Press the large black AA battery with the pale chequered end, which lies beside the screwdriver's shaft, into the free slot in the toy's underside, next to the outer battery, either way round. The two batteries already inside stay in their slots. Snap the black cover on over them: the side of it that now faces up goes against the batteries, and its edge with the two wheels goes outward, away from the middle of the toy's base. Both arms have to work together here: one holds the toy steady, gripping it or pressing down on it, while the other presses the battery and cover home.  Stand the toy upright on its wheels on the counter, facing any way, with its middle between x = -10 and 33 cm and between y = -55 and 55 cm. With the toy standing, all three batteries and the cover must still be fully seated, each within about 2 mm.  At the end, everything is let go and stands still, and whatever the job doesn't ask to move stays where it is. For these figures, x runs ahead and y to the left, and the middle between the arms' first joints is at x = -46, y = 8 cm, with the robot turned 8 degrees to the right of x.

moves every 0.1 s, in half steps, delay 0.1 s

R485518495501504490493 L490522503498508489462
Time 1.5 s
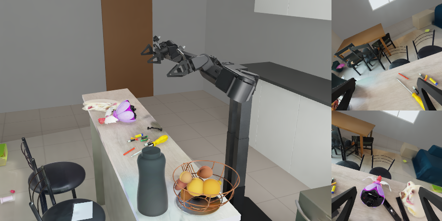C520 R465604744411533468459471586099e500600829 L500604642410532471483534592099e580600595

R470530494503506480493 L479538505495514479462
R446560483505510461495 L467566497497520467475
R427582479504516451500e473486457 L458586492496524458495e511514493
R420584474505518449500e472482448 L454588486494524456500e501504498
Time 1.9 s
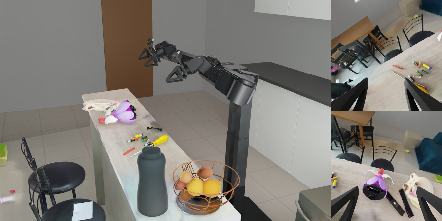C520 R459613742418550473457477587092e498601826 L496615647414549484506540591059e580602594

R419574482508520452500 L452590485491524452500
R418566480504520453500 L447586488492524455500
R416578481505520449500 L444594491493524453500
R416586479506520447500e467494429 L442606501492526449500
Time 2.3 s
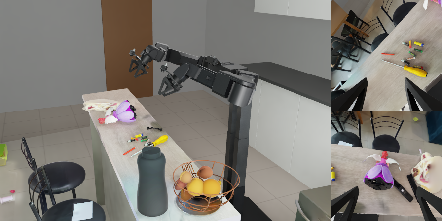C520 R445630738438577485461486591092e491600816 L489633646433574497539539583060e578603595

R416576481504522451500e470486422 L443604499490526450500
R411572488508522452500 L442602497492526451500e409490542
R412570484504522451500 L444602495492524449500e399488554
R412582484504524451500e469508383 L441600492487524451500
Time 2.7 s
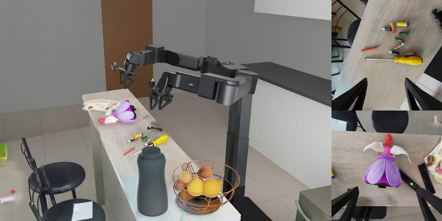C520 R431646733469595494466495594092e485600801 L481654649465593504570523567060e562604601

R420594487508526448500e472514363 L438594495489526454500
R430592499509522469500 L447612494491518459500
R447604501503518480500 L456622493493510466500e402528580
R476608509503512486500 L478608490496504482500e439524553
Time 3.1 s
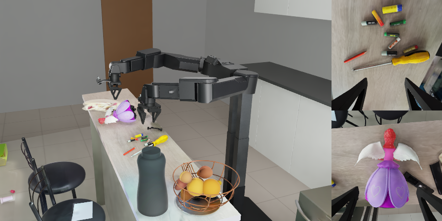C520 R419662729495600499474499597092e480604781 L473673650495600503587503550060e542606613

R491590507500506494500e493530472 L484590484493496495500
R498548499e500504483 L496562494
R496528505 L502552494
R497506497 L498526493
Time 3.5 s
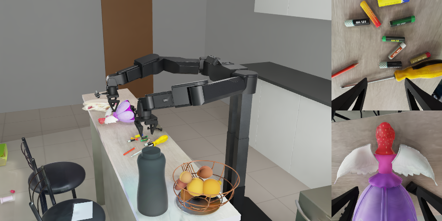C520 R418679731501600500478500598092e478612775 L471688650500600501587499549060e535611619

R498500493 L496508492
R500498494 L496504492
R500498494 L498506495
R500498494 L497504497
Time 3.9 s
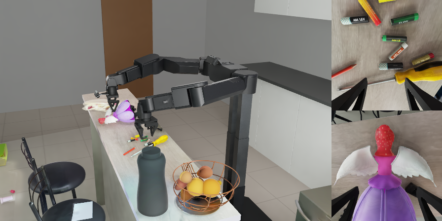C520 R417680731500600500478500598092e478612775 L471689649500600501587499550060e534612619

R500498494 L499504496
R500498494 L499504497
R499498496
hold
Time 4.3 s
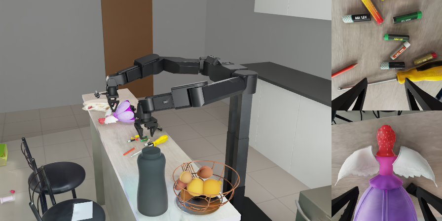C520 R417680730500600500478500597092e478612775 L470690648500600501587500550060e534612619

hold
hold
hold
hold
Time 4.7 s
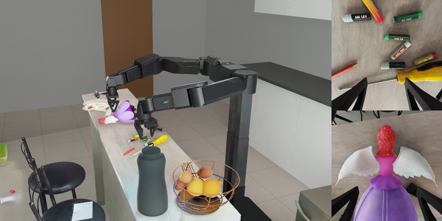C520 R417680730500600500478500598092e478612774 L471690648500600501587500550060e534612620

hold
R506508500 L499500508489500494500
R513518500 L499502515481498489500
R517528500 L496498530476498485500
R522538503 L493492532472498484500e451470574
R518542508e499508504 L492494523472498484500e453472579
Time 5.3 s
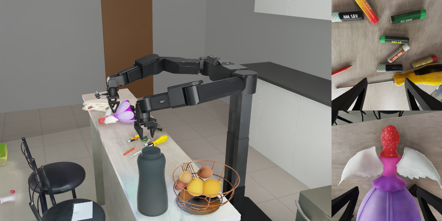C520 R418681728498600500477500597092e478612774 L472693651511599487586498552060e529612626

R512538513e500504500 L488490509467498486500
R499528521 L491504497482494496500
R500524511 L498528487496496501500
R501522509 L505530480
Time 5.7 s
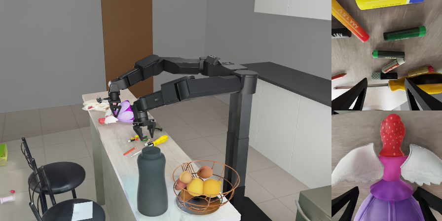C520 R420687728499600500477500597092e478613774 L471695655518594471585499552060e521612638

R502526511 L508530482
R502522511 L508520484
R500516511 L503508484
R501512509 L501502484
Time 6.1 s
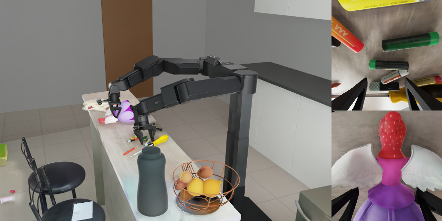C520 R420690729499600500477500597092e478615774 L472700654519594471586499552060e521614638

R501510509 L501500484
R501510509 L503500484
R501510509 L503500486
R501510509 L503500486
R501508509 L501500490
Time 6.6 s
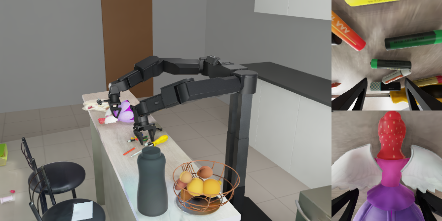C520 R420691729500600500477500597092e478615774 L472700653519594471585499553060e521614637

R501502504 L501500496
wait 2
R501502504
R501502504
R501502504
R499502504
hold
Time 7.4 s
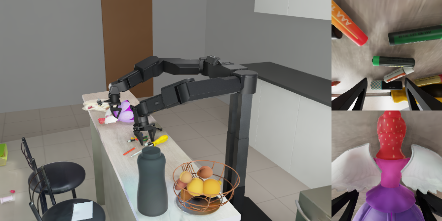C520 R420691729500600500477500597092e478615774 L472700652519594471585499553060e522614637

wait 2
L503500492
L505500485
L505498487
L502498494
L500498506
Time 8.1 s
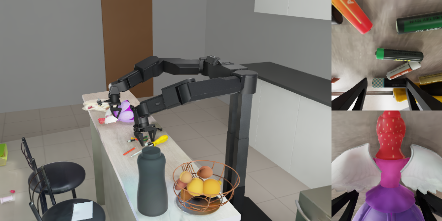C520 R420691729500600500477500597092e478615774 L472701650519594472584499555060e522614635

L500498506
L500498506
L500498506
L498498506
L499498504
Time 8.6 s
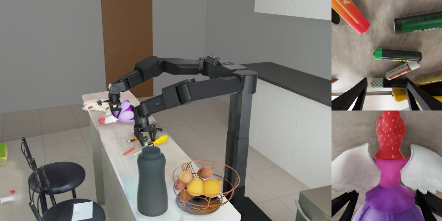C520 R420691729500600500477500597092e478615774 L473701650519594472584499554060e522614635

R502502501500502500460 L499498504500502500460
R502502501500502500460 L499498502500500500460
R501502496500500500460 L499498502500500500460
R501502496500498500460 L499498502500500500460
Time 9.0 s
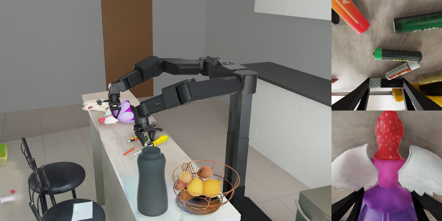C520 R420691730500600500478500598075e478615774 L473701650519594471584499554049e522614635

R504502495500498500460 L499498502500500500460
R504502495501500498460
R501502496
R501502496
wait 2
R501490498 L497472501502498505490
R501478498 L497446503506496508490
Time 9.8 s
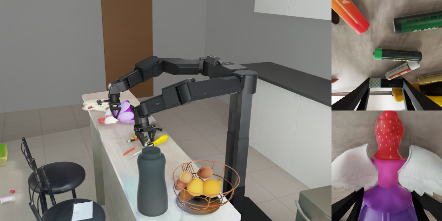C520 R420691730500600499478500598075e478615774 L473701650519594471584500554049e524612634

R501468498500510500490 L493400519513492517490
R499456497499518502490 L483360517515486529490
R498460495497530501490 L480376550523484542490
R496466494497542503490 L484418583532480549490
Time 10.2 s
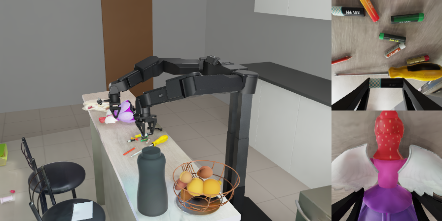C520 R421691732502600502489499599075e478615774 L471684653508598480579506562049e528604630

R491478490496534505490 L500460610532484547490
R492488480494522504490 L505478618530486547490e515500482
R493494477495510502490 L504476622530486547490
R498502476 L505476620530486547490
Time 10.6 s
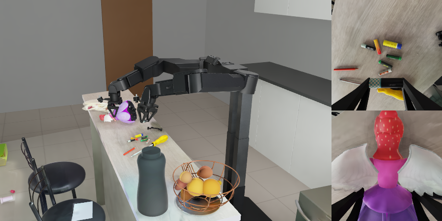C520 R420691735501600502513498599075e478616774 L467674675469595500558519579049e533601625

R499504478 L505482627533486545490
R501508479497500501490 L510492629534486543490
R503508480 L508490641531488545490
R505508479 L509486645533488545490
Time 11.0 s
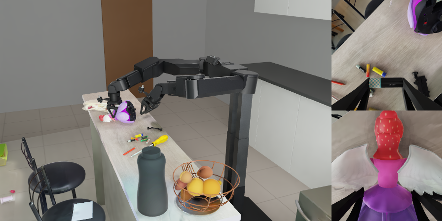C520 R419691735500600501514499599075e477616773 L464670691439579508538520590049e529607627

R505508479 L506486642533486545490
R505508479 L508490636534486543490
R507508479 L491502624531488538490
R507508481 L475512608529488531490
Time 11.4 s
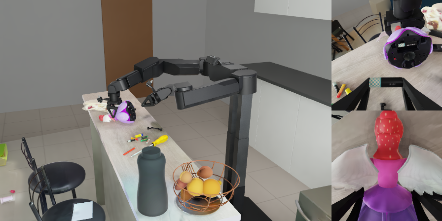C520 R419691734500600501514499599075e477616773 L463666715414550512521511597049e518625643

R507508479 L446532557518486515490
R507508479 L430548520506490502490
R507508479 L433532491502490501490
R507508479 L448522484502490501490e505534504
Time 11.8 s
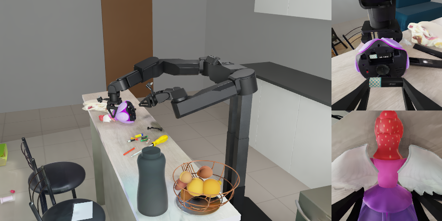C520 R419691734500600501514499599075e477616773 L456672729409539515518504598049e515640656

R507508479 L473510493e506526502
R507506479 L488512492503494497490
R507508479e498514493 L494506494
R507508479e498514493 L495502496
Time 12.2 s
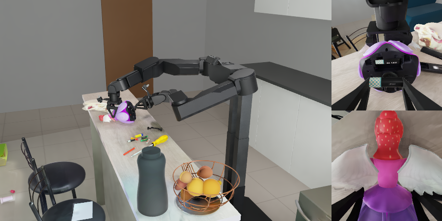C520 R419691734500600501514499599075e477617773 L451674728408538513515505599049e515643656

R507508481 L495502496
R506504483 L495502496
R505506485 L497504497
R505506485 L498504499
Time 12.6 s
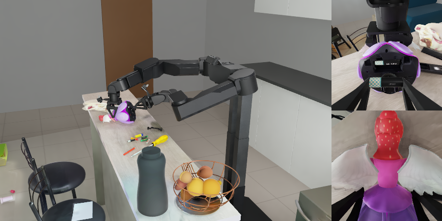C520 R419691734500600500515500599075e477618774 L451674727408538512515504599049e515643656

R505506485
R506506483
R506504483
R506506483
R506506483 L487504508503502497490
R508506484 L474510514506504496490
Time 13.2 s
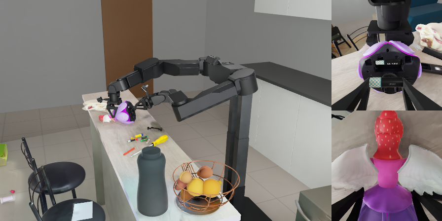C520 R419691734500600500515500599075e477618774 L450674727409539512515503599049e515644656

R508506484 L464510511505502498490
R506506483 L464512506505500498490
R505506485 L471508503
R505506485 L480506502
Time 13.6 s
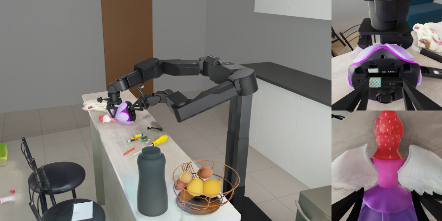C520 R419691734500600500515500599075e477618774 L444677729410541515516499599049e515646657

R506506483 L489504502
R506506483 L493502502
R506506483 L497500503
R508506484
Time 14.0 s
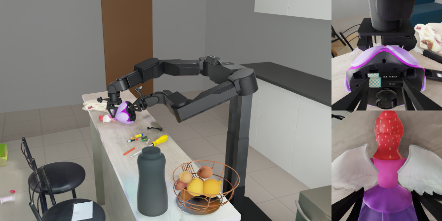C520 R419691734500600500515500599075e477618774 L443677730410541515516499599049e515646658

R508506484
R506506483
R505506485
R505504485
R506506483
R506506483
R506506483 L499498502500500500514
R508506484 L499498502500500500514
R508506484 L499498502500500500513
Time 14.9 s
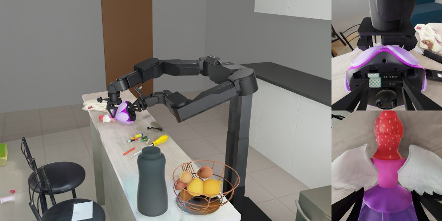C520 R419691734500600500515500599075e477618774 L443678729410541515516499599049e515646658

R506506483 L499498502500500500512
R505504485 L499498502500500500512
R505506485 L499498502500502500512
R506506483 L499498502500500500512
R508506484 L499498502500500500512
R508506484 L504496501500500500512
R506506483 L506496500500500500512
R505506485 L518490502503500510512
R505506485 L528488499506498519512
R505506485 L530488500506500519512
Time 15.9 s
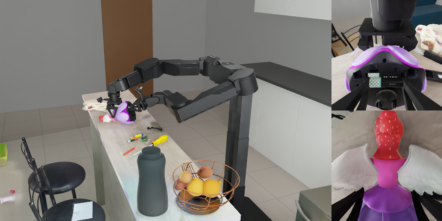C520 R419691733500600499514501599075e477618774 L443677729408538513514498599050e516647658

R503504492 L529488508506506513512
R499504496 L523488512504508508512
R496504499 L519488511503506503511
R494504500 L518490510503506503511
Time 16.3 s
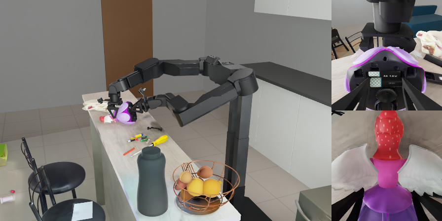C520 R421691731501600499512501599075e477618773 L445677727406531513512498599050e517652657

R495504502 L517488512503506503511
R495504502 L518490510503506503511
R495504502 L517490512501506503511
R494504500 L518488510501506503511
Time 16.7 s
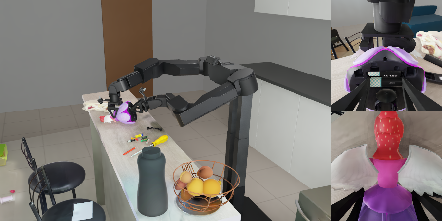C520 R421691731501600499512501599075e477618773 L445677727406531513512497599050e517652657

R494504500 L517488512501506503511
R495504502 L517488512501506503511
R495504502 L512490513501506503500
R495504502 L511490512501506503500
R494504500 L513490511
R494504500 L516488510
R495504502 L518488510
R495504502 L519486511501506503500
R493504502 L519486511501506503500
R493504502 L519486511501506503500
R492504504 L519486513501506503500
R492504504 L519486513501506503500
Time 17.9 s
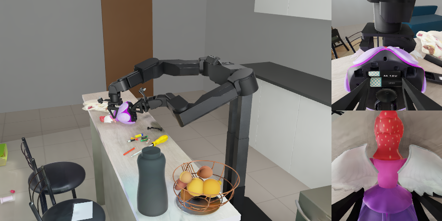C520 R421691731501600499512501599075e477618773 L445677727406531512512497599050e517652657

R492504504 L517486512503508503500
R492504504 L517486512503508503500
R492504504 L517488512501506503500
R492504506 L519488513501506503500
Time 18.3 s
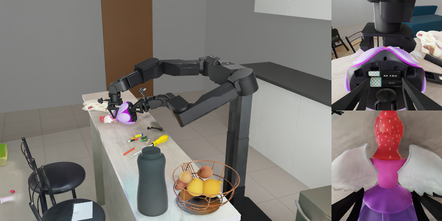C520 R421691731501600499512501599075e477618773 L445677727406531512512497599050e517652656

R492504506 L518488515501506503500
R492504506 L510490514501506503500
R492504504 L504492514501506503500
R492504504 L500492511501506503500
R494504504 L499494510
R497504503 L503494510
R497504501 L504494508
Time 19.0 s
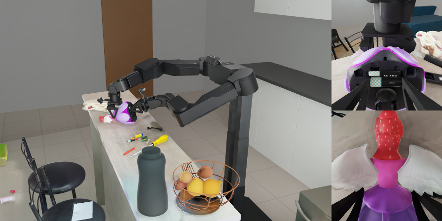C520 R420691731500600499513501599075e477618773 L444677727406531513513497599050e517652656

R498504499 L506494508
R500504500 L506494508
R500504500 L506494508
R498504499 L506494508
R499504497 L506494508
R500504500 L506494508
R499504502 L506494508501502503496
R499504502 L504494508
R500504500 L504494508
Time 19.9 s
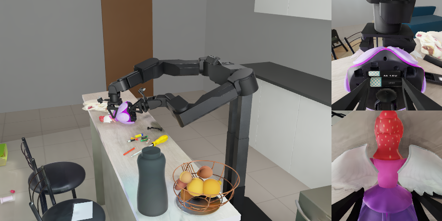C520 R420691731500600499513501599075e477618773 L444677728406530514514497599050e517652656

R501504498 L503498503
R499504497
R499504497
R500504500 L500500500
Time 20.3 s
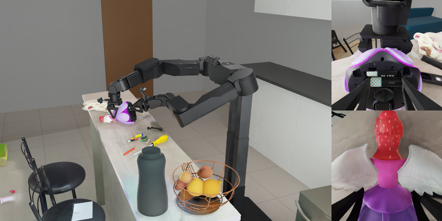C520 R420691731500600499513501599075e477618773 L445676728406530515514496599049e517652656

R499504502
R500504500
R500504500 L500500500500500500513
R500504500 L500500500500500500513
R501504498 L499502497500500500509
R501504498 L495502490
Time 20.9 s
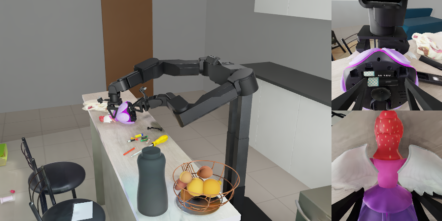C520 R420691731500600499513501599075e477618773 L445676730406529516515496599060e517652657

R499504497 L495504490
R501504498 L495504490
R500504500 L497504490
R500504500 L498502495
R501504498 L503500497
R500504500 L506498496
R498504499 L512498496
R501504498 L520498496
R500504500 L518498496
R500504500 L513502494498498499500
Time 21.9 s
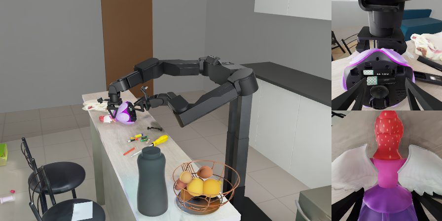C520 R420691731500600499513501599075e477618773 L447675730406529517516495599061e517652656

R501504498 L507506492
R501504498 L506506496
R499504497 L505504498
R499504497 L503504497
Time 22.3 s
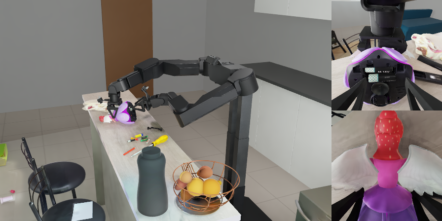C520 R420691731500600499513501599075e477618773 L448674730405529516515495599061e517652656

R500504500 L501504496
R499504502 L501506496
R499504502 L501504496
R500504500 L501502496
R501504498
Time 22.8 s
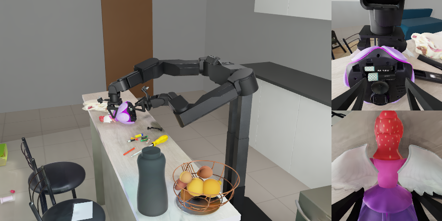C520 R420691731500600499513501599075e477618773 L449675730406529515515496599061e517652656

R501504498
R501504498
R501504498
R499504497 L496502492500498500469
R499504497 L496504488500498500469
R500504500 L493504489500498500481
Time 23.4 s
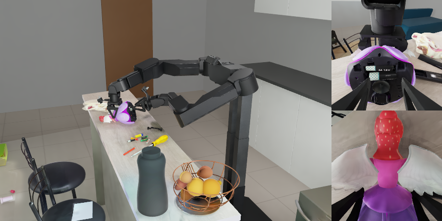C520 R420691731500600499513501599075e477618773 L449675729406529515515496599040e518652656

R499504502 L492504493
R499504502 L487504500
R500504500 L482504502
R501504498 L478508501
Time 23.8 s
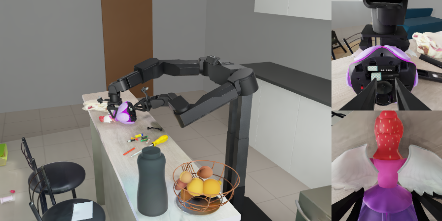C520 R420691731500600499513501599075e477618773 L447676728406529515515497599029e518652655

R501504498 L480508502
R501504498 L482506502
R499504497 L483506505
R499504497 L483504505
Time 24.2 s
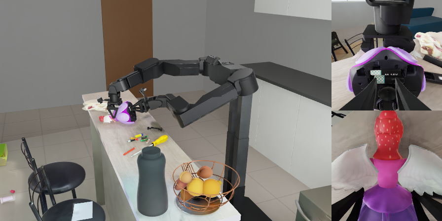C520 R420691731500600499513501599075e477618773 L445677727405529515515498599029e518652655

R500504500 L485506505
R503504499 L489506502
R503504497 L490504503
R503504497 L493502502
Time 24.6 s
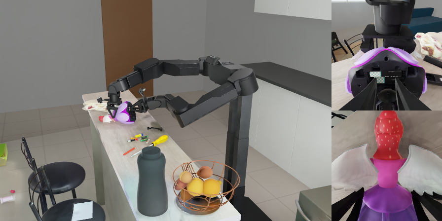C520 R419691732500600499513501599075e477618773 L443677727405528515515498599029e518652656

R503504497 L493502502
R501504498 L493502502
R501504496 L493502502
R503504497 L495502502
R503504497 L496502501
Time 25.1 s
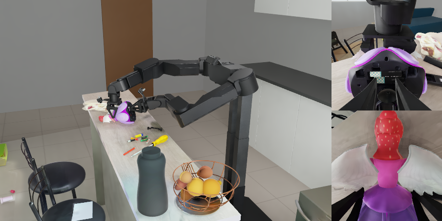C520 R419691732500600499514501599075e477618773 L443677727405529514514498599029e518653656

R503504497 L496502501
R503502499500500500518 L509494499
R500500500500500500518 L522486497
R501500496500500500517 L552468497
R501500496 L576450501
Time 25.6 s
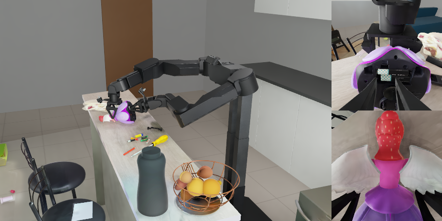C520 R419691732499600499514501599089e477618773 L446677726405530512511497599029e518652654

R501472496500494500500 L580442460506524513500
R502446494500490500500 L574432428512542525500
R497394497501486503500 L567444375518540527500
R487346500500482506500 L559452368522540529500
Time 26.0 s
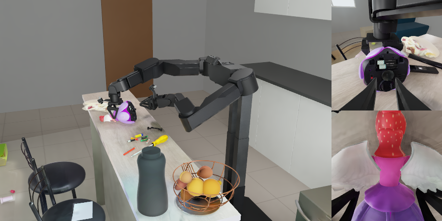C520 R422690731504600500511500599091e478616773 L460666719408519534533493594029e527651636

R496320494499476510500 L563468380521544524500
R518332491500472511500 L561468379520542522500
R567394477502452507500 L550460369519538526500e632468402
R604436462500434506500e529422550 L539466365519536526500e609468430
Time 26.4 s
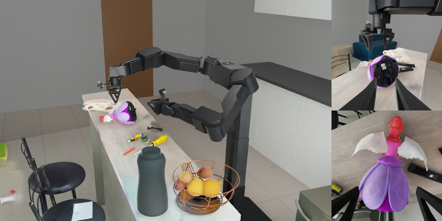C520 R424663730502600500493501600091e481600778 L475657699426493567567489574029e554649606

R628468456501428503500e527436545 L533476363517534523500
R634472456503432503500 L529476362516534522500
R631476452501434504500 L519474378513526524500
R635478454499434504500 L507474394510518520500
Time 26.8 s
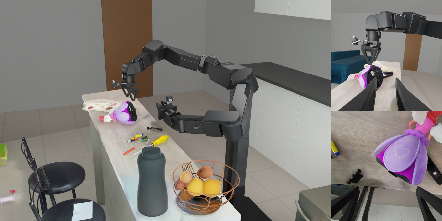C520 R448661721503600501450501587091e484591784 L487652677454470584588493546029e569643596

R630474454498434506500 L501472430505512515500
R630472450497432508500e518456489 L493474453502504511500
R609512455497436508500e507474473 L495480477499502508500
R595548459500442506500 L493484489
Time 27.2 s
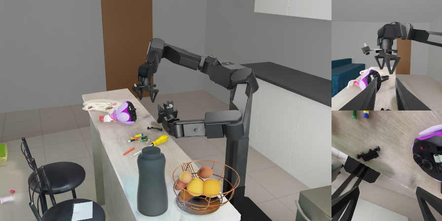C520 R471661713502600499419502558091e485590785 L489650665464463586593498537029e571642596

R558596474505458504500 L495484496
R530628487504470499500 L496482499
R511618500505482498500 L496482499
R503590499504486501500 L496482499
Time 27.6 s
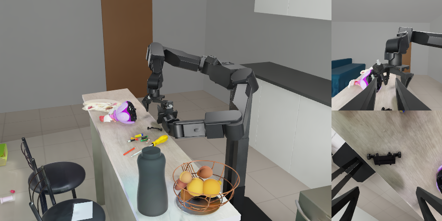C520 R481680709501600499406502535091e482596779 L489650664464463586593498537029e571642596

R491548488500490506500 L496486499
R493528489501494503500e491534488 L498494499
R493508491501496504500e495520496
R495498490
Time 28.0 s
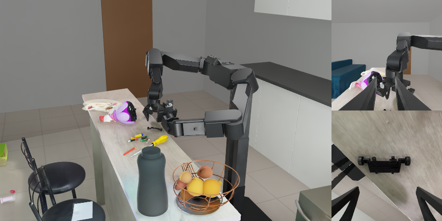C520 R482693709501600502404501529091e479604776 L489648664465463586593499538029e570641596

R491480490
R489478490
R489478488
R490484492
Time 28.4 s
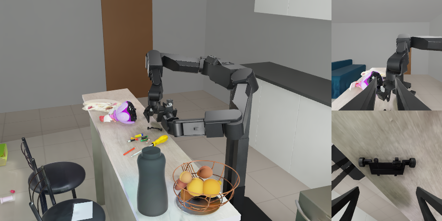C520 R482694709502600501404502529091e479607776 L489648664465463586593500538029e570641596

R492486493
R494490494
R497496497
hold
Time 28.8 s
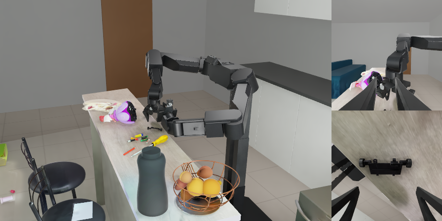C520 R482692709501600501404501529091e479606776 L489648664465463586593500538029e570641596

hold
hold
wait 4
R502516494500502500484
R503530486502504501484
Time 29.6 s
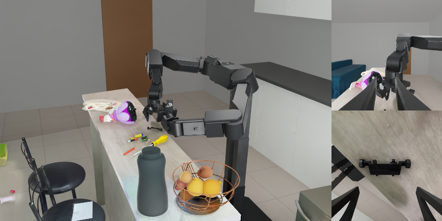C520 R481692708500600500404500529087e479606775 L489648664465463586593500538029e570641596

R506540487503502499491
R508548494e491546488
R509546505502500494500e491548501
R511540506501502492500
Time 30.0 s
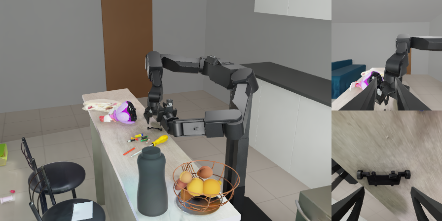C520 R480696705497600500404498528074e479608772 L489648664465463586593500538029e570641596

R503524503
R501520503
R507518505
R509516505
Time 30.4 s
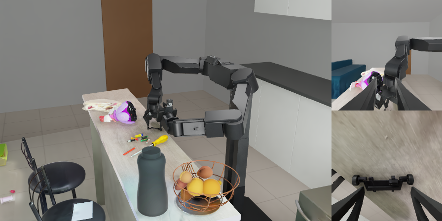C520 R480699705498600500405498530074e478612772 L489648664465463586593500538029e570641596

R509514505
R509514505
R509514505
R507510505
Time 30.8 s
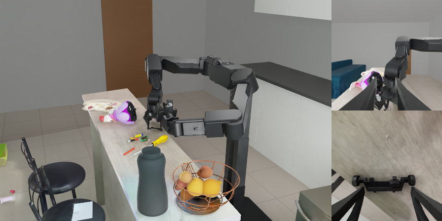C520 R480700705499600501405499530074e478612772 L489648664465463586593500538029e570641596

R503506503
hold
hold
hold
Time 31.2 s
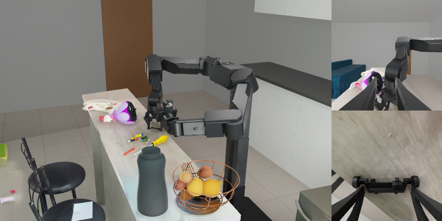C520 R481701705500600501405500530074e478613772 L489648664465463586593500538029e570641596

hold
hold
R500500500500500500460
R500500500500500500460
R500500500500500500460
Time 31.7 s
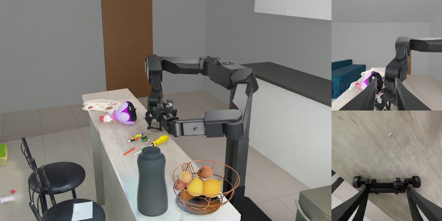C520 R481701705500600501405500530059e478613772 L489648664465463586593500538029e570641596

R500500500500500500460
R500500500500500500460
R500500500500500500460
hold
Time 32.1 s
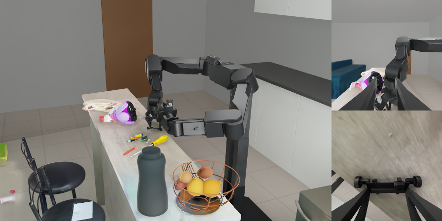C520 R481701705500600501405500530056e478613772 L489648664465463586593500538029e570641596

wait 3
R500472500498498499490 L500500500501500498540
R500442500494494500490 L500500500501500498540
R494398492485490501490 L502500501502500501540
R487362489478486501490 L501500503502500501538
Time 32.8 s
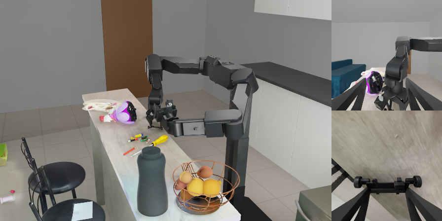C520 R482697704501600498403502526056e478611774 L489648664465463586593500538068e570641596

R482370473465472503490 L501502503501500498527
R482396462455462501490 L502502501501500498512
R477416458451462500490
R465416456451466500490e503516541
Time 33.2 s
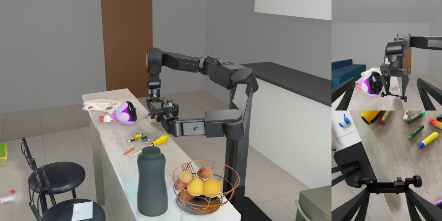C520 R483675697507596474400507498056e480604784 L489647664465463586593500538099e570641596

R462418457451468500490 L488514511
R466426458452466498490 L476522519
R468422476466478499490 L472512537
R467416486479492499490 L473496554
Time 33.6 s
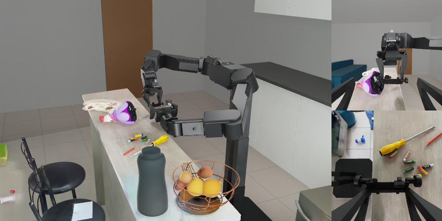C520 R480659688520583448406502467056e480607788 L486648665464463586592500539099e569642596

R481428493485496499490 L486490546
R487440495489498500490 L496492535
R492458497 L499492521
R492474499 L499492515
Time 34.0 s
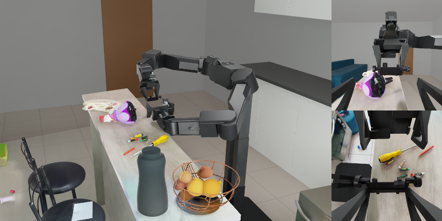C520 R478651687524578442407501462056e480606789 L483648671463463585592499540099e565643598

R494482500 L500496511
R496482499 L500496511
R496482501 L500498511
R496482501 L500498511
R496486501 L501498509
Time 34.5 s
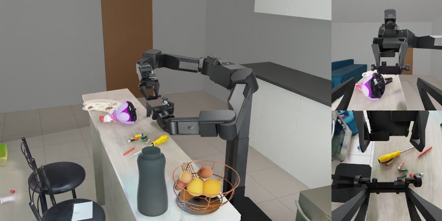C520 R478649687524578442407500463056e480605789 L482647671463463585592499539099e564643598

R496492501 L501498504
R497496501
R497496501
hold
hold
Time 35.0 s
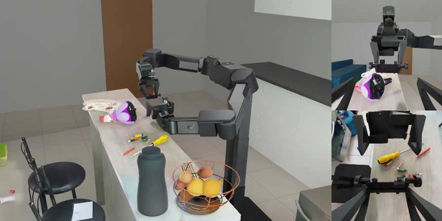C520 R477648687523578441407500463056e481604789 L483647672464463586592499539099e564643599

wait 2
L496494518497500501500
L494490536
L494482549
L494482549497504501500
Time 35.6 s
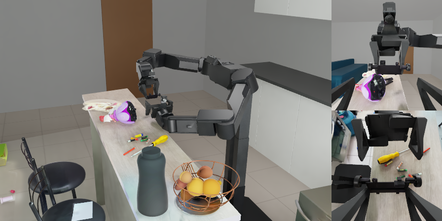C520 R477648687523577441407500463056e481604789 L481646677463464586592500539099e562643600

L492486535
L494486523
L495494515
L496496511
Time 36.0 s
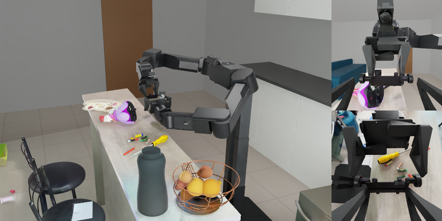C520 R477648687523577441407500463056e481604789 L479643683464465587592501538099e558643601

L498498506
hold
hold
hold
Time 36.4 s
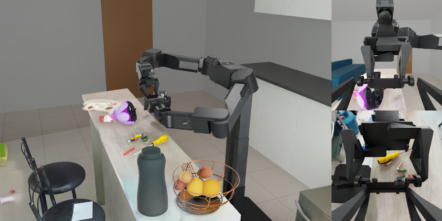C520 R477648687523577441407500463056e481604789 L479643684465465587592501538099e557643602

L501500498500500500460
L501500498500500500460
L501500498500500500460
L501500498500498500460
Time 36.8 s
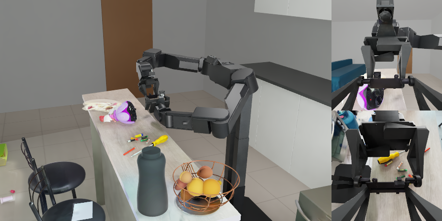C520 R477648687523577441407500463056e481604789 L479643684464465587592501538085e557643602

L501500498500498500460
L501500498500500500460
hold
hold
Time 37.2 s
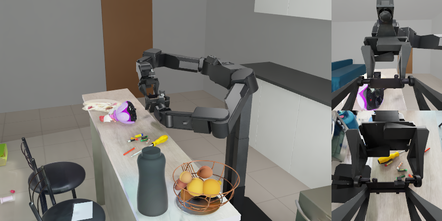C520 R477648687523577441407500463056e481604789 L479643684464465586592501539085e557643602

L499502496
hold
R501502498500500500517
R501502498500500500517
R503502499502498501515
hold
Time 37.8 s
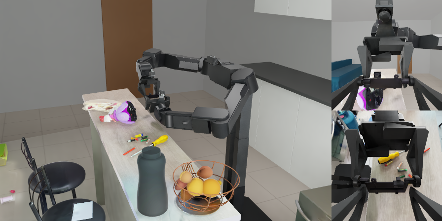C520 R477648687523577441407500463070e481604789 L479643684465465587593501538085e557643602

hold
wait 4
R497488509
R493474519
R477456536500506500500 L505514487498492495490
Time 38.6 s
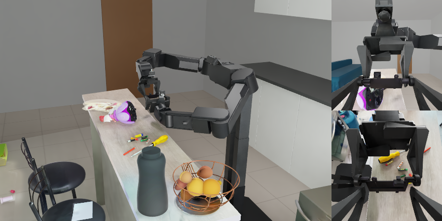C520 R478646688525578442408501462071e481603791 L479643684465465587593501538085e558642601

R462448555500510500500 L509530475493486491490
R435474564511540493500 L515536488487478483490
R421500562520568486500 L513546506484468473490
R432524561525572483500 L523534550486474474490
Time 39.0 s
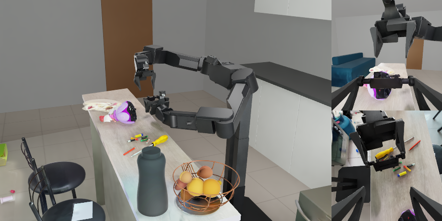C520 R468638696516579441402506481071e484599796 L476647680448475582585498553085e562642599

R443536561526568481500 L524520578486476474490
R442534556526566481500 L518510587485478476490
R440530555524566481500 L523506593487480476490
R437528554523568483500 L519502602489480477490
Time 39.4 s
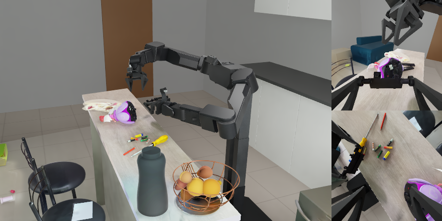C520 R454644706499588452408519535071e486595800 L475653687424498565565492575085e562642600

R432530555525570483500 L519502602486480478490
R429528552526570481500e492502470 L514496600484480480490
R430526541525568483500e484506454 L511488597483480483490
R429530534522568484500 L509488594484480484490
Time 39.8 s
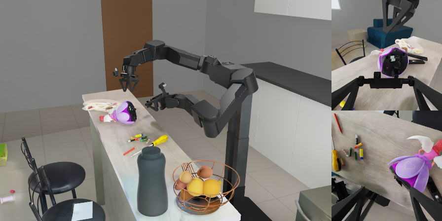C520 R440648719492595471442519579071e486593797 L474657701413521544543491590085e545644612

R427538538526568481500 L508496592483478481490
R428544543526572479500 L503498588481476481490
R430550543526574479500 L497494588479478482490
R443580535520556484500 L477508572482480485490
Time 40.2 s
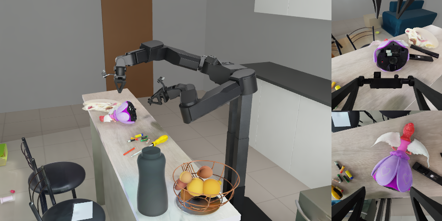C520 R425652728496600493496507600071e483594783 L475658717411541520521497598085e521635638

R452604528514538490500 L458524553485482488490
R478620520509518493500 L447542524492486493490
R494614513506508496500 L443544506496492499490
R506580500 L458538494499494497490
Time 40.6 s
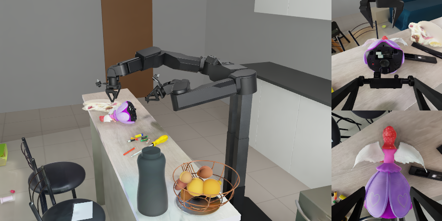C520 R419668732498600499513501599071e480601773 L468660727412545513516503599085e514630654

R505556498 L475538493499494496490
R504528495 L487516495e503526499
R505518493e497518503 L495510496e503522497
R507514492 L503520499
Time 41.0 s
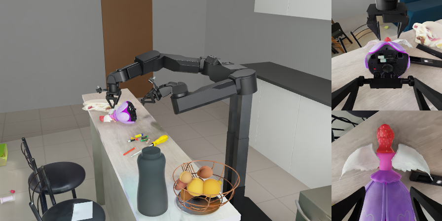C520 R419676733499600500514500599071e479606773 L463663726411544510514504599085e514634654

R506518496 L500514500
R507518498 L500510500
R505516498 L501510498
R505512498 L501508498
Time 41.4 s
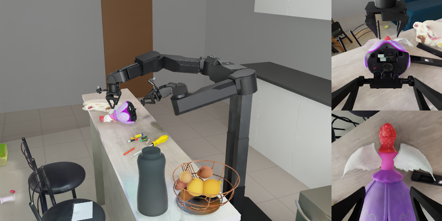C520 R419676732499600500514500599071e479607773 L464664726411545510513504599085e514635654

R503506497 L500506500
hold
hold
hold
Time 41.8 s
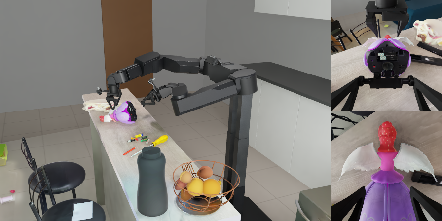C520 R419677732500600500514500599071e479608773 L464666726412546510513503599085e514636654

hold
hold
R505516498500498500521 L489502502
R507532498500500500521 L478506503502500501490
R511552500501500498513 L460512501503498503490
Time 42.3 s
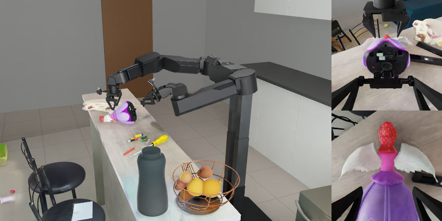C520 R419679732499600500514500599084e478609773 L462666726412546511514503599085e514636654

R510562501 L449516501
R508550501 L450516497
R504536499 L455508495501496503490
R500518500 L471502503e502520505
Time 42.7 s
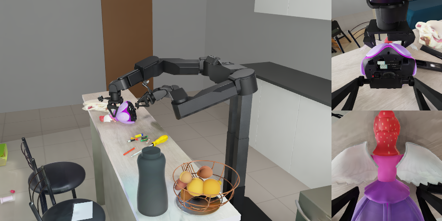C520 R421689732500600501514499599091e478615773 L454669726411545511513502599085e515641654

R501512498 L485504505e502520507
R498508499 L495500509
R500508500 L497496508
R502506501 L499490508
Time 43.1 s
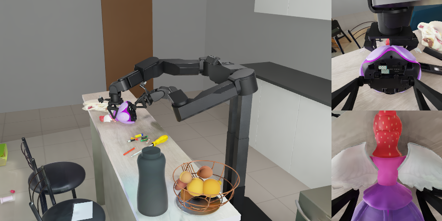C520 R421691732499600501514499599091e477616773 L451670725411545510512502599085e516644654

R502506501 L499492508
R502506501 L499492508
R502506501 L499492508
R502506501 L500492506
R502506501 L499494502
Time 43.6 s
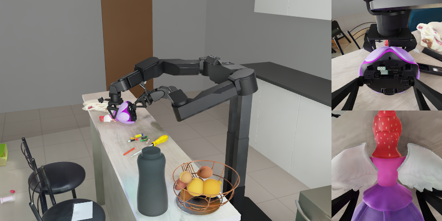C520 R421691732499600501514499599091e477617773 L451670726411545511513502599085e515644655

R502506501 L500496500
R503504499
R503504499
R503504499
R503502499
R503504499500500500460
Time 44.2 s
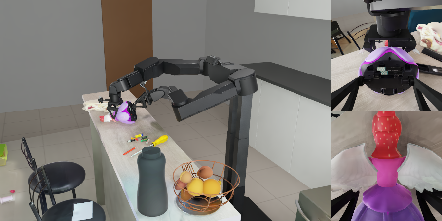C520 R421691732500600501515499599091e477617773 L451670726411544511513502599085e515644655

R503504499500500500460
R502504501501498498460
R503504503501498498460
R501504503502500501460
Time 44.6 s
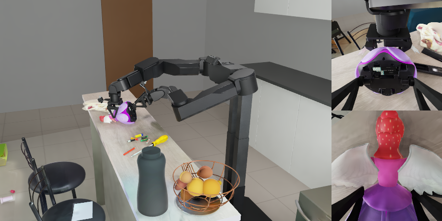C520 R420691731500600499515501599074e477617773 L451670726411544511513502599085e515644655

R501504503502500501460
R504504501
R504504501
R502504501
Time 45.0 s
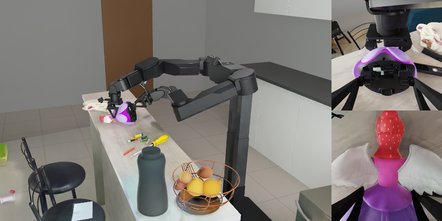C520 R420691731500600499515501599074e477617773 L451670726411544511513502599085e515644655

R502504501
R503504503
R503504503
R502504501
R502504501
R504502501 L494504498506504500490
R503504503 L489510494515506501490
R502504501 L483516488514500496490
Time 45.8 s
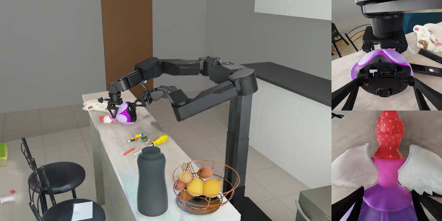C520 R420691731500600499515501599074e477617773 L450668729410542515517500599085e516644655

R504504501 L481532481505496491490
R503504503 L478520484499496496490
R502502501 L481514487
R502502501 L484514492
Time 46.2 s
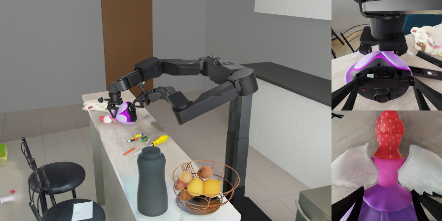C520 R420691731500600499515501599074e477617773 L447670728411542517518496598085e517648654

R501502503 L484516492
R504504501 L482516492
R503504503 L479518488501494496490
R502504501 L482522490502496494490
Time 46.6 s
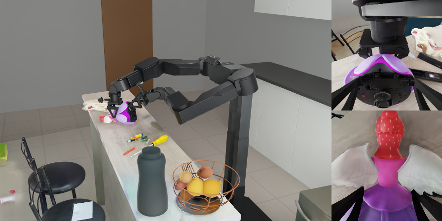C520 R420691731500600499515501599074e477617773 L445670728411541518518497598085e517648654

R503504503 L484522490502496494490
R503504503 L483522488501494496490
R504504501 L485524488499494496490
R504504501 L486524487500494494490
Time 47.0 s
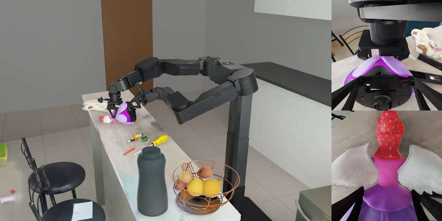C520 R420691731499600499515501599074e477617773 L443670729411541518518496598085e516648655

R506504500 L488524487500494494490
R506504500 L490524486500494494490
R507504498 L490524486499494496490
R507504498 L490524486499494496490
R507504498 L490524486499494496490
R507504498 L490522486499494496490
R509504499 L490522486499494496490
R509504499 L497520484499494496490
R509504499 L507516481498494495490
R509504499 L514512479498494495490
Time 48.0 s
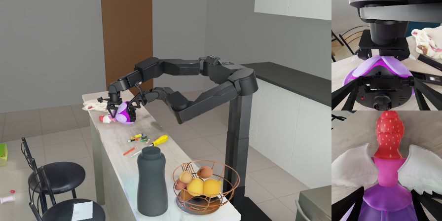C520 R419691732498600499515501599074e477617773 L443670729411542518517496598085e516648655

R507504498 L522504486
R507504498 L522504484
R506504500 L520508484
R507504498 L512504485
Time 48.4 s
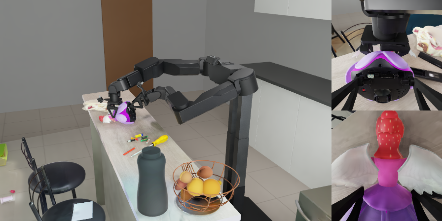C520 R420691732498600499515501599074e477617773 L446670728411544516515495599085e516648655

R506504500 L508500488
R506504500 L505500491
R507504498 L501502490
R506504500 L498502487
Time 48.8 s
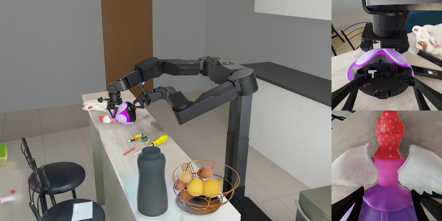C520 R420691732499600499515501599074e477617773 L448670728412544516516495599085e517648654

R506504500 L498502487
R506504500 L500500489
R506504500 L499498496
R506504500
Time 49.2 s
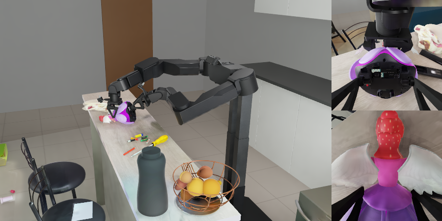C520 R420691732499600499515501599074e477617773 L448671726412544515515496599085e517648653

R506504500
R506504500
R506504500
R506504500
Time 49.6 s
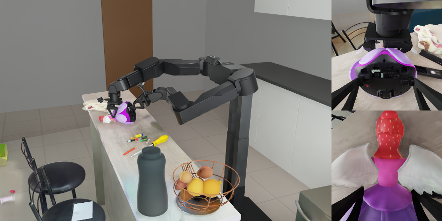C520 R420691732499600499515501599074e477617773 L448671726412544515515496599085e517648653

R506502500
R506504500 L495502502
R506504500 L488506504502502501490
R506504500 L486506504
R506504500 L485512499
R506504500 L489510500
R506504500 L492508504
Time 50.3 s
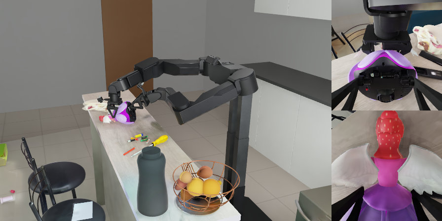C520 R420691732499600499515501599074e477617773 L446671727411543517517497599085e517648653

R506504500 L495506502
R506502500 L497508503
R506504500 L499506504
R506502500 L499506504
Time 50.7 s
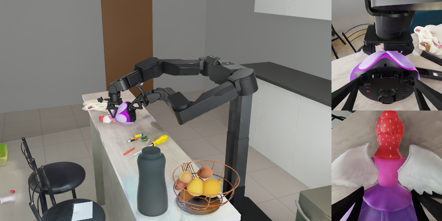C520 R420691732499600499515501599074e477617773 L445671726411543516517497599085e517648653

R506504500 L499506504
R507504498 L497504501
R506504500
R507502498
R506504500
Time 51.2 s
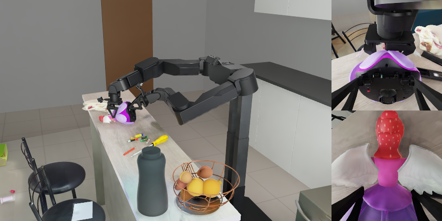C520 R420691732499600499515501599074e477617773 L445671726411543516516496599085e517648653

R507504498
R506504500 L499502502
R507504498 L501504504
R506504500 L499506504
R506504500 L497506503
R506504500 L493506502
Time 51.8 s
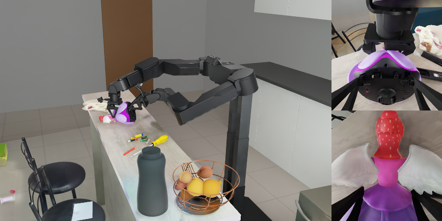C520 R420691732499600499515501599074e477617773 L445672726411543516516496599085e517649654

R506504500 L491508501
R506504500 L489510500
R506504500 L486512497
R509504499 L484514497
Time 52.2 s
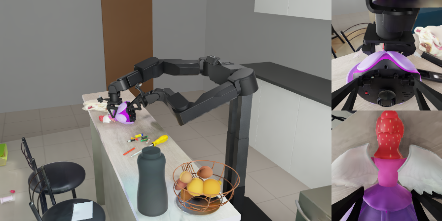C520 R419691732498600499515501599074e477617773 L443672727411543517516495599085e517649654

R509504499 L489514496
R510504497 L487516494
R510504495 L487516494
R513504494 L490516492
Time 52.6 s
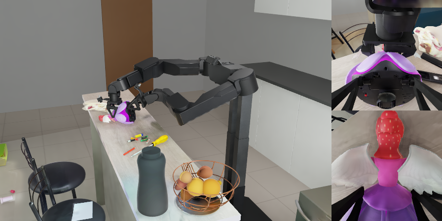C520 R419690732498600499516501599074e477617773 L442673727411543518517495598085e517649654

R513504492501496496490 L491516490
R513504492501494496490 L491516490
R513504492501494496490 L491516490
R513504492501496496490 L493516491
R515504493 L493516491
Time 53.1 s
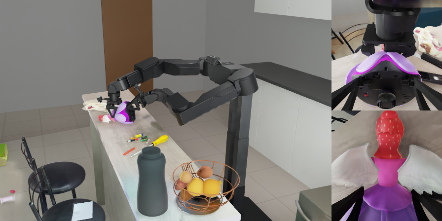C520 R418690733498600499516501599074e477617773 L442673727411543518517495598085e517649655

R516504491501496496490 L493516489
R516504491501494496490 L493516489
R514504490501494496490 L496508492497498497514
R516504491501494496490 L501502496496500499513
R516504491501494496490 L503498497496500499512
R512504491 L508496501
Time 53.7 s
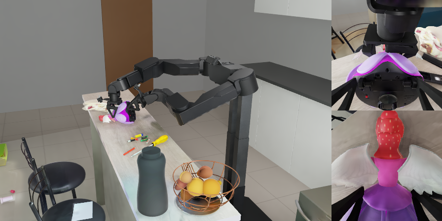C520 R419691733499600499516501599074e477617773 L442673727411543517516495599094e517649655

R512504491 L516496501
R511504493 L521492501
R511504493 L542480500
R511504493 L562470498497504503500
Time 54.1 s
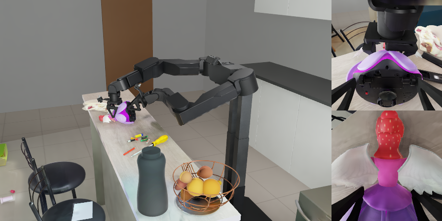C520 R419691733499600499516501599074e477617774 L444673727412545516515494599096e517649654

R513494494499494508490 L588452471496506505500
R513484494497492516490 L609444449497508503500
R519468494493488527490 L612444422496508505500
R517456500489490537490e509510596 L609450413496508505500
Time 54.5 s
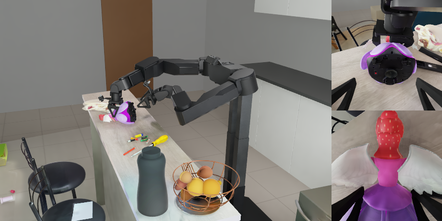C520 R420689731491600498514503599074e478617778 L459666719412545515514494599096e519645645

R522442497486484546490e513518608 L592464424495508502500
R526436498483484549490 L579470437495508502500
R530432498484482552490 L556478462497508503500e530488451
R530428493485480554490 L541486474497506501500e524498466
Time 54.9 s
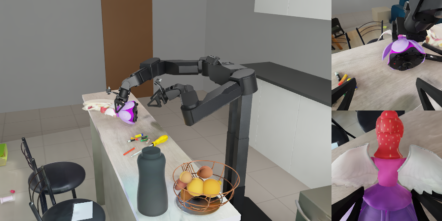C520 R424682730461591489503513599074e480621794 L474659704411543516515495599096e526639630

R530432492483480554490 L524500487
R530434493483480555490 L514498496
R527438495483482555490 L509500499
R528442499485484556490 L510500497
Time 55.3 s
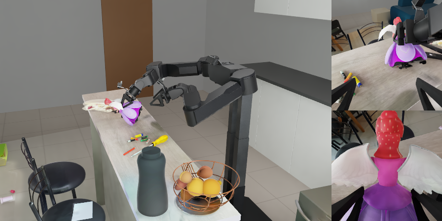C520 R431674727431567473482520596074e484631807 L477658702411543517516496599096e528638627

R526446498485486556490 L509500499
R529450497483484555490 L510500497e506514496
R526456498483484555490 L507500498e506516496
R523462506485486554490 L505512498
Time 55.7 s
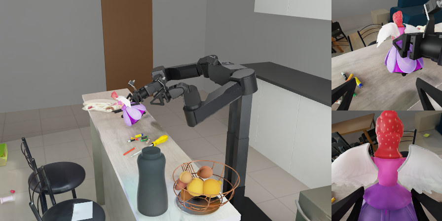C520 R437670724417539460465520591074e487640813 L477656702411542517517497598096e528639627

R521466507485488554490 L504512499
R521472507487488555490
R523484506488488553490
R521486507489488556490e523538519
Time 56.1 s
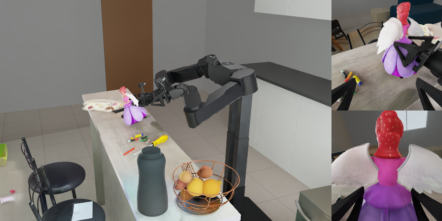C520 R443667721415502447448514584074e492649817 L478658702412543517517496599096e529640626

R511494512492492548490e519532513
R498498518493498538490 Le504520501
R491486514496500530490 Le504522501
R490484509498500523490 L498506499
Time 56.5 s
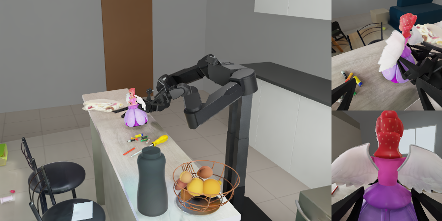C520 R449670721423475441439504579074e495657818 L478658702412543518518496598096e529642626

R491486507499500516490 L496496499
R489494507499502510490 L496492499
R489496507499502508490 L496492499
R489500502502502507490 L496494499e504518501
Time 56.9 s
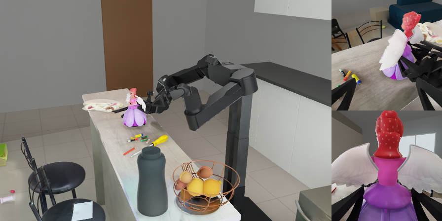C520 R449671721425470441438502578074e496658818 L479658702412544518518496598096e530643626

R489500502502502505490 L496496499e504522501
R489500502 L500510500
R488498504 L503512503
R488498504
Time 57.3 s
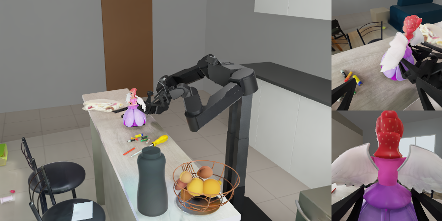C520 R449671721425469441438502578074e496658818 L478657702412543517517496598096e530645626

R487496506
R488496504
R490498505
R492496504
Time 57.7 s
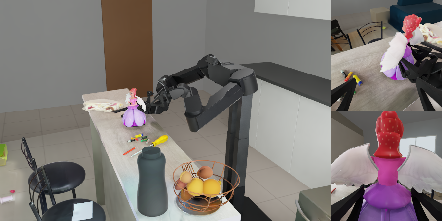C520 R449671721426468441438501578074e496658818 L478658702412543517517496598096e530645626

R494496504
R494496504
R495496502
R495496502
R495496502
R495496502
R497496503
R497496501
hold
R502502501500500500517
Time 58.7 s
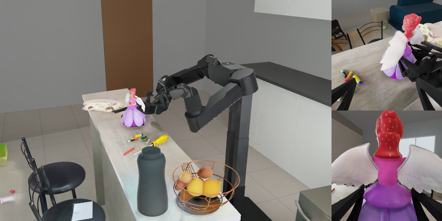C520 R448671721426468441438501578074e496658818 L478658702412544517517496598096e530646626

R504506499500500500517
R504504499500500500516
R508498496
R517500500
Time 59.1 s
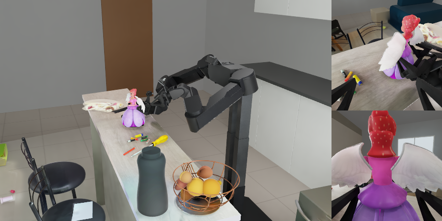C520 R447671722425468442439500579089e496658818 L478658702412543517517496598096e530646626

R524502504
R541510516
R555520525499494497500
R561524536499494497500
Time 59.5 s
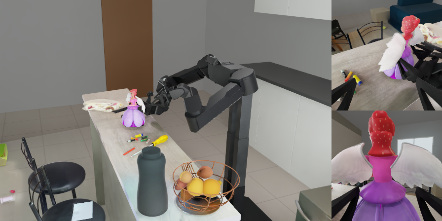C520 R450672723425468443439500579089e497659819 L478658702412543517517496598096e530646626

R560518534
R555512525
R550508520
R538502513
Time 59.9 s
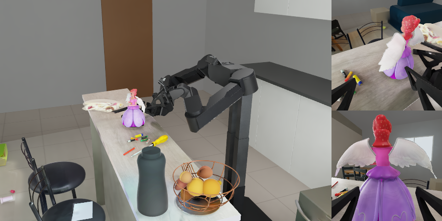C520 R457676730425468442439500579089e501660825 L478658702412543517517496598096e530646626

R531502509
R525498502
R521498501
R516498501
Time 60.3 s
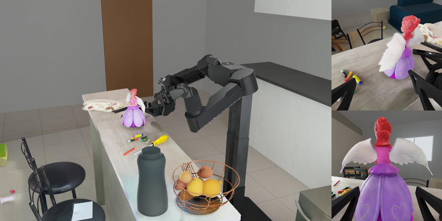C520 R459677731425468442439500579089e502660826 L478658702412543517517496598096e530646626

R516496501
R516498501
R516498501
R513498500
R507498498
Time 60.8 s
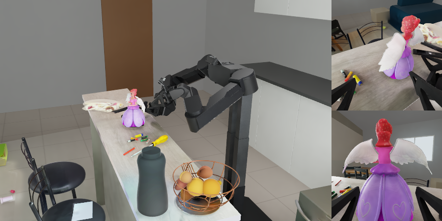C520 R461677732425468442438501579089e503660827 L478658702412543517517496598096e530646626

R504498499
hold
hold
hold
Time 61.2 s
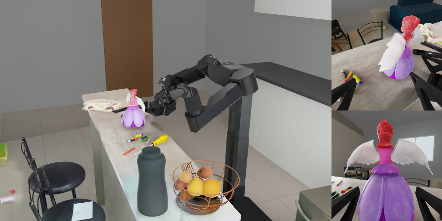C520 R461677731426468441438501578089e503660827 L478658702412543517517496598096e530646626

hold
hold
hold
hold
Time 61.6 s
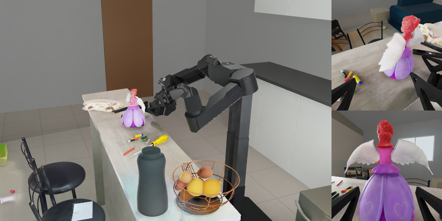C520 R461677732426468441438501578089e503660827 L478658702412543517517496598096e530646626

hold
hold
hold
hold
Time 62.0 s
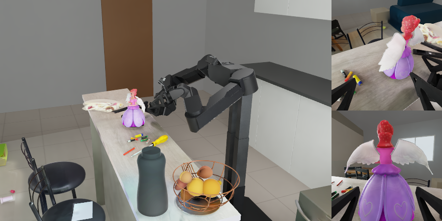C520 R461677732426468441438501578089e503660827 L478658702412543517517496598096e530646626

hold
hold
hold
hold
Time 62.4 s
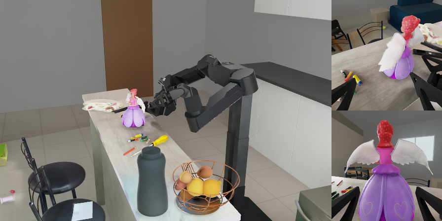C520 R461677732426468441438501578089e503660827 L478658702412543517517496598096e530646626

done
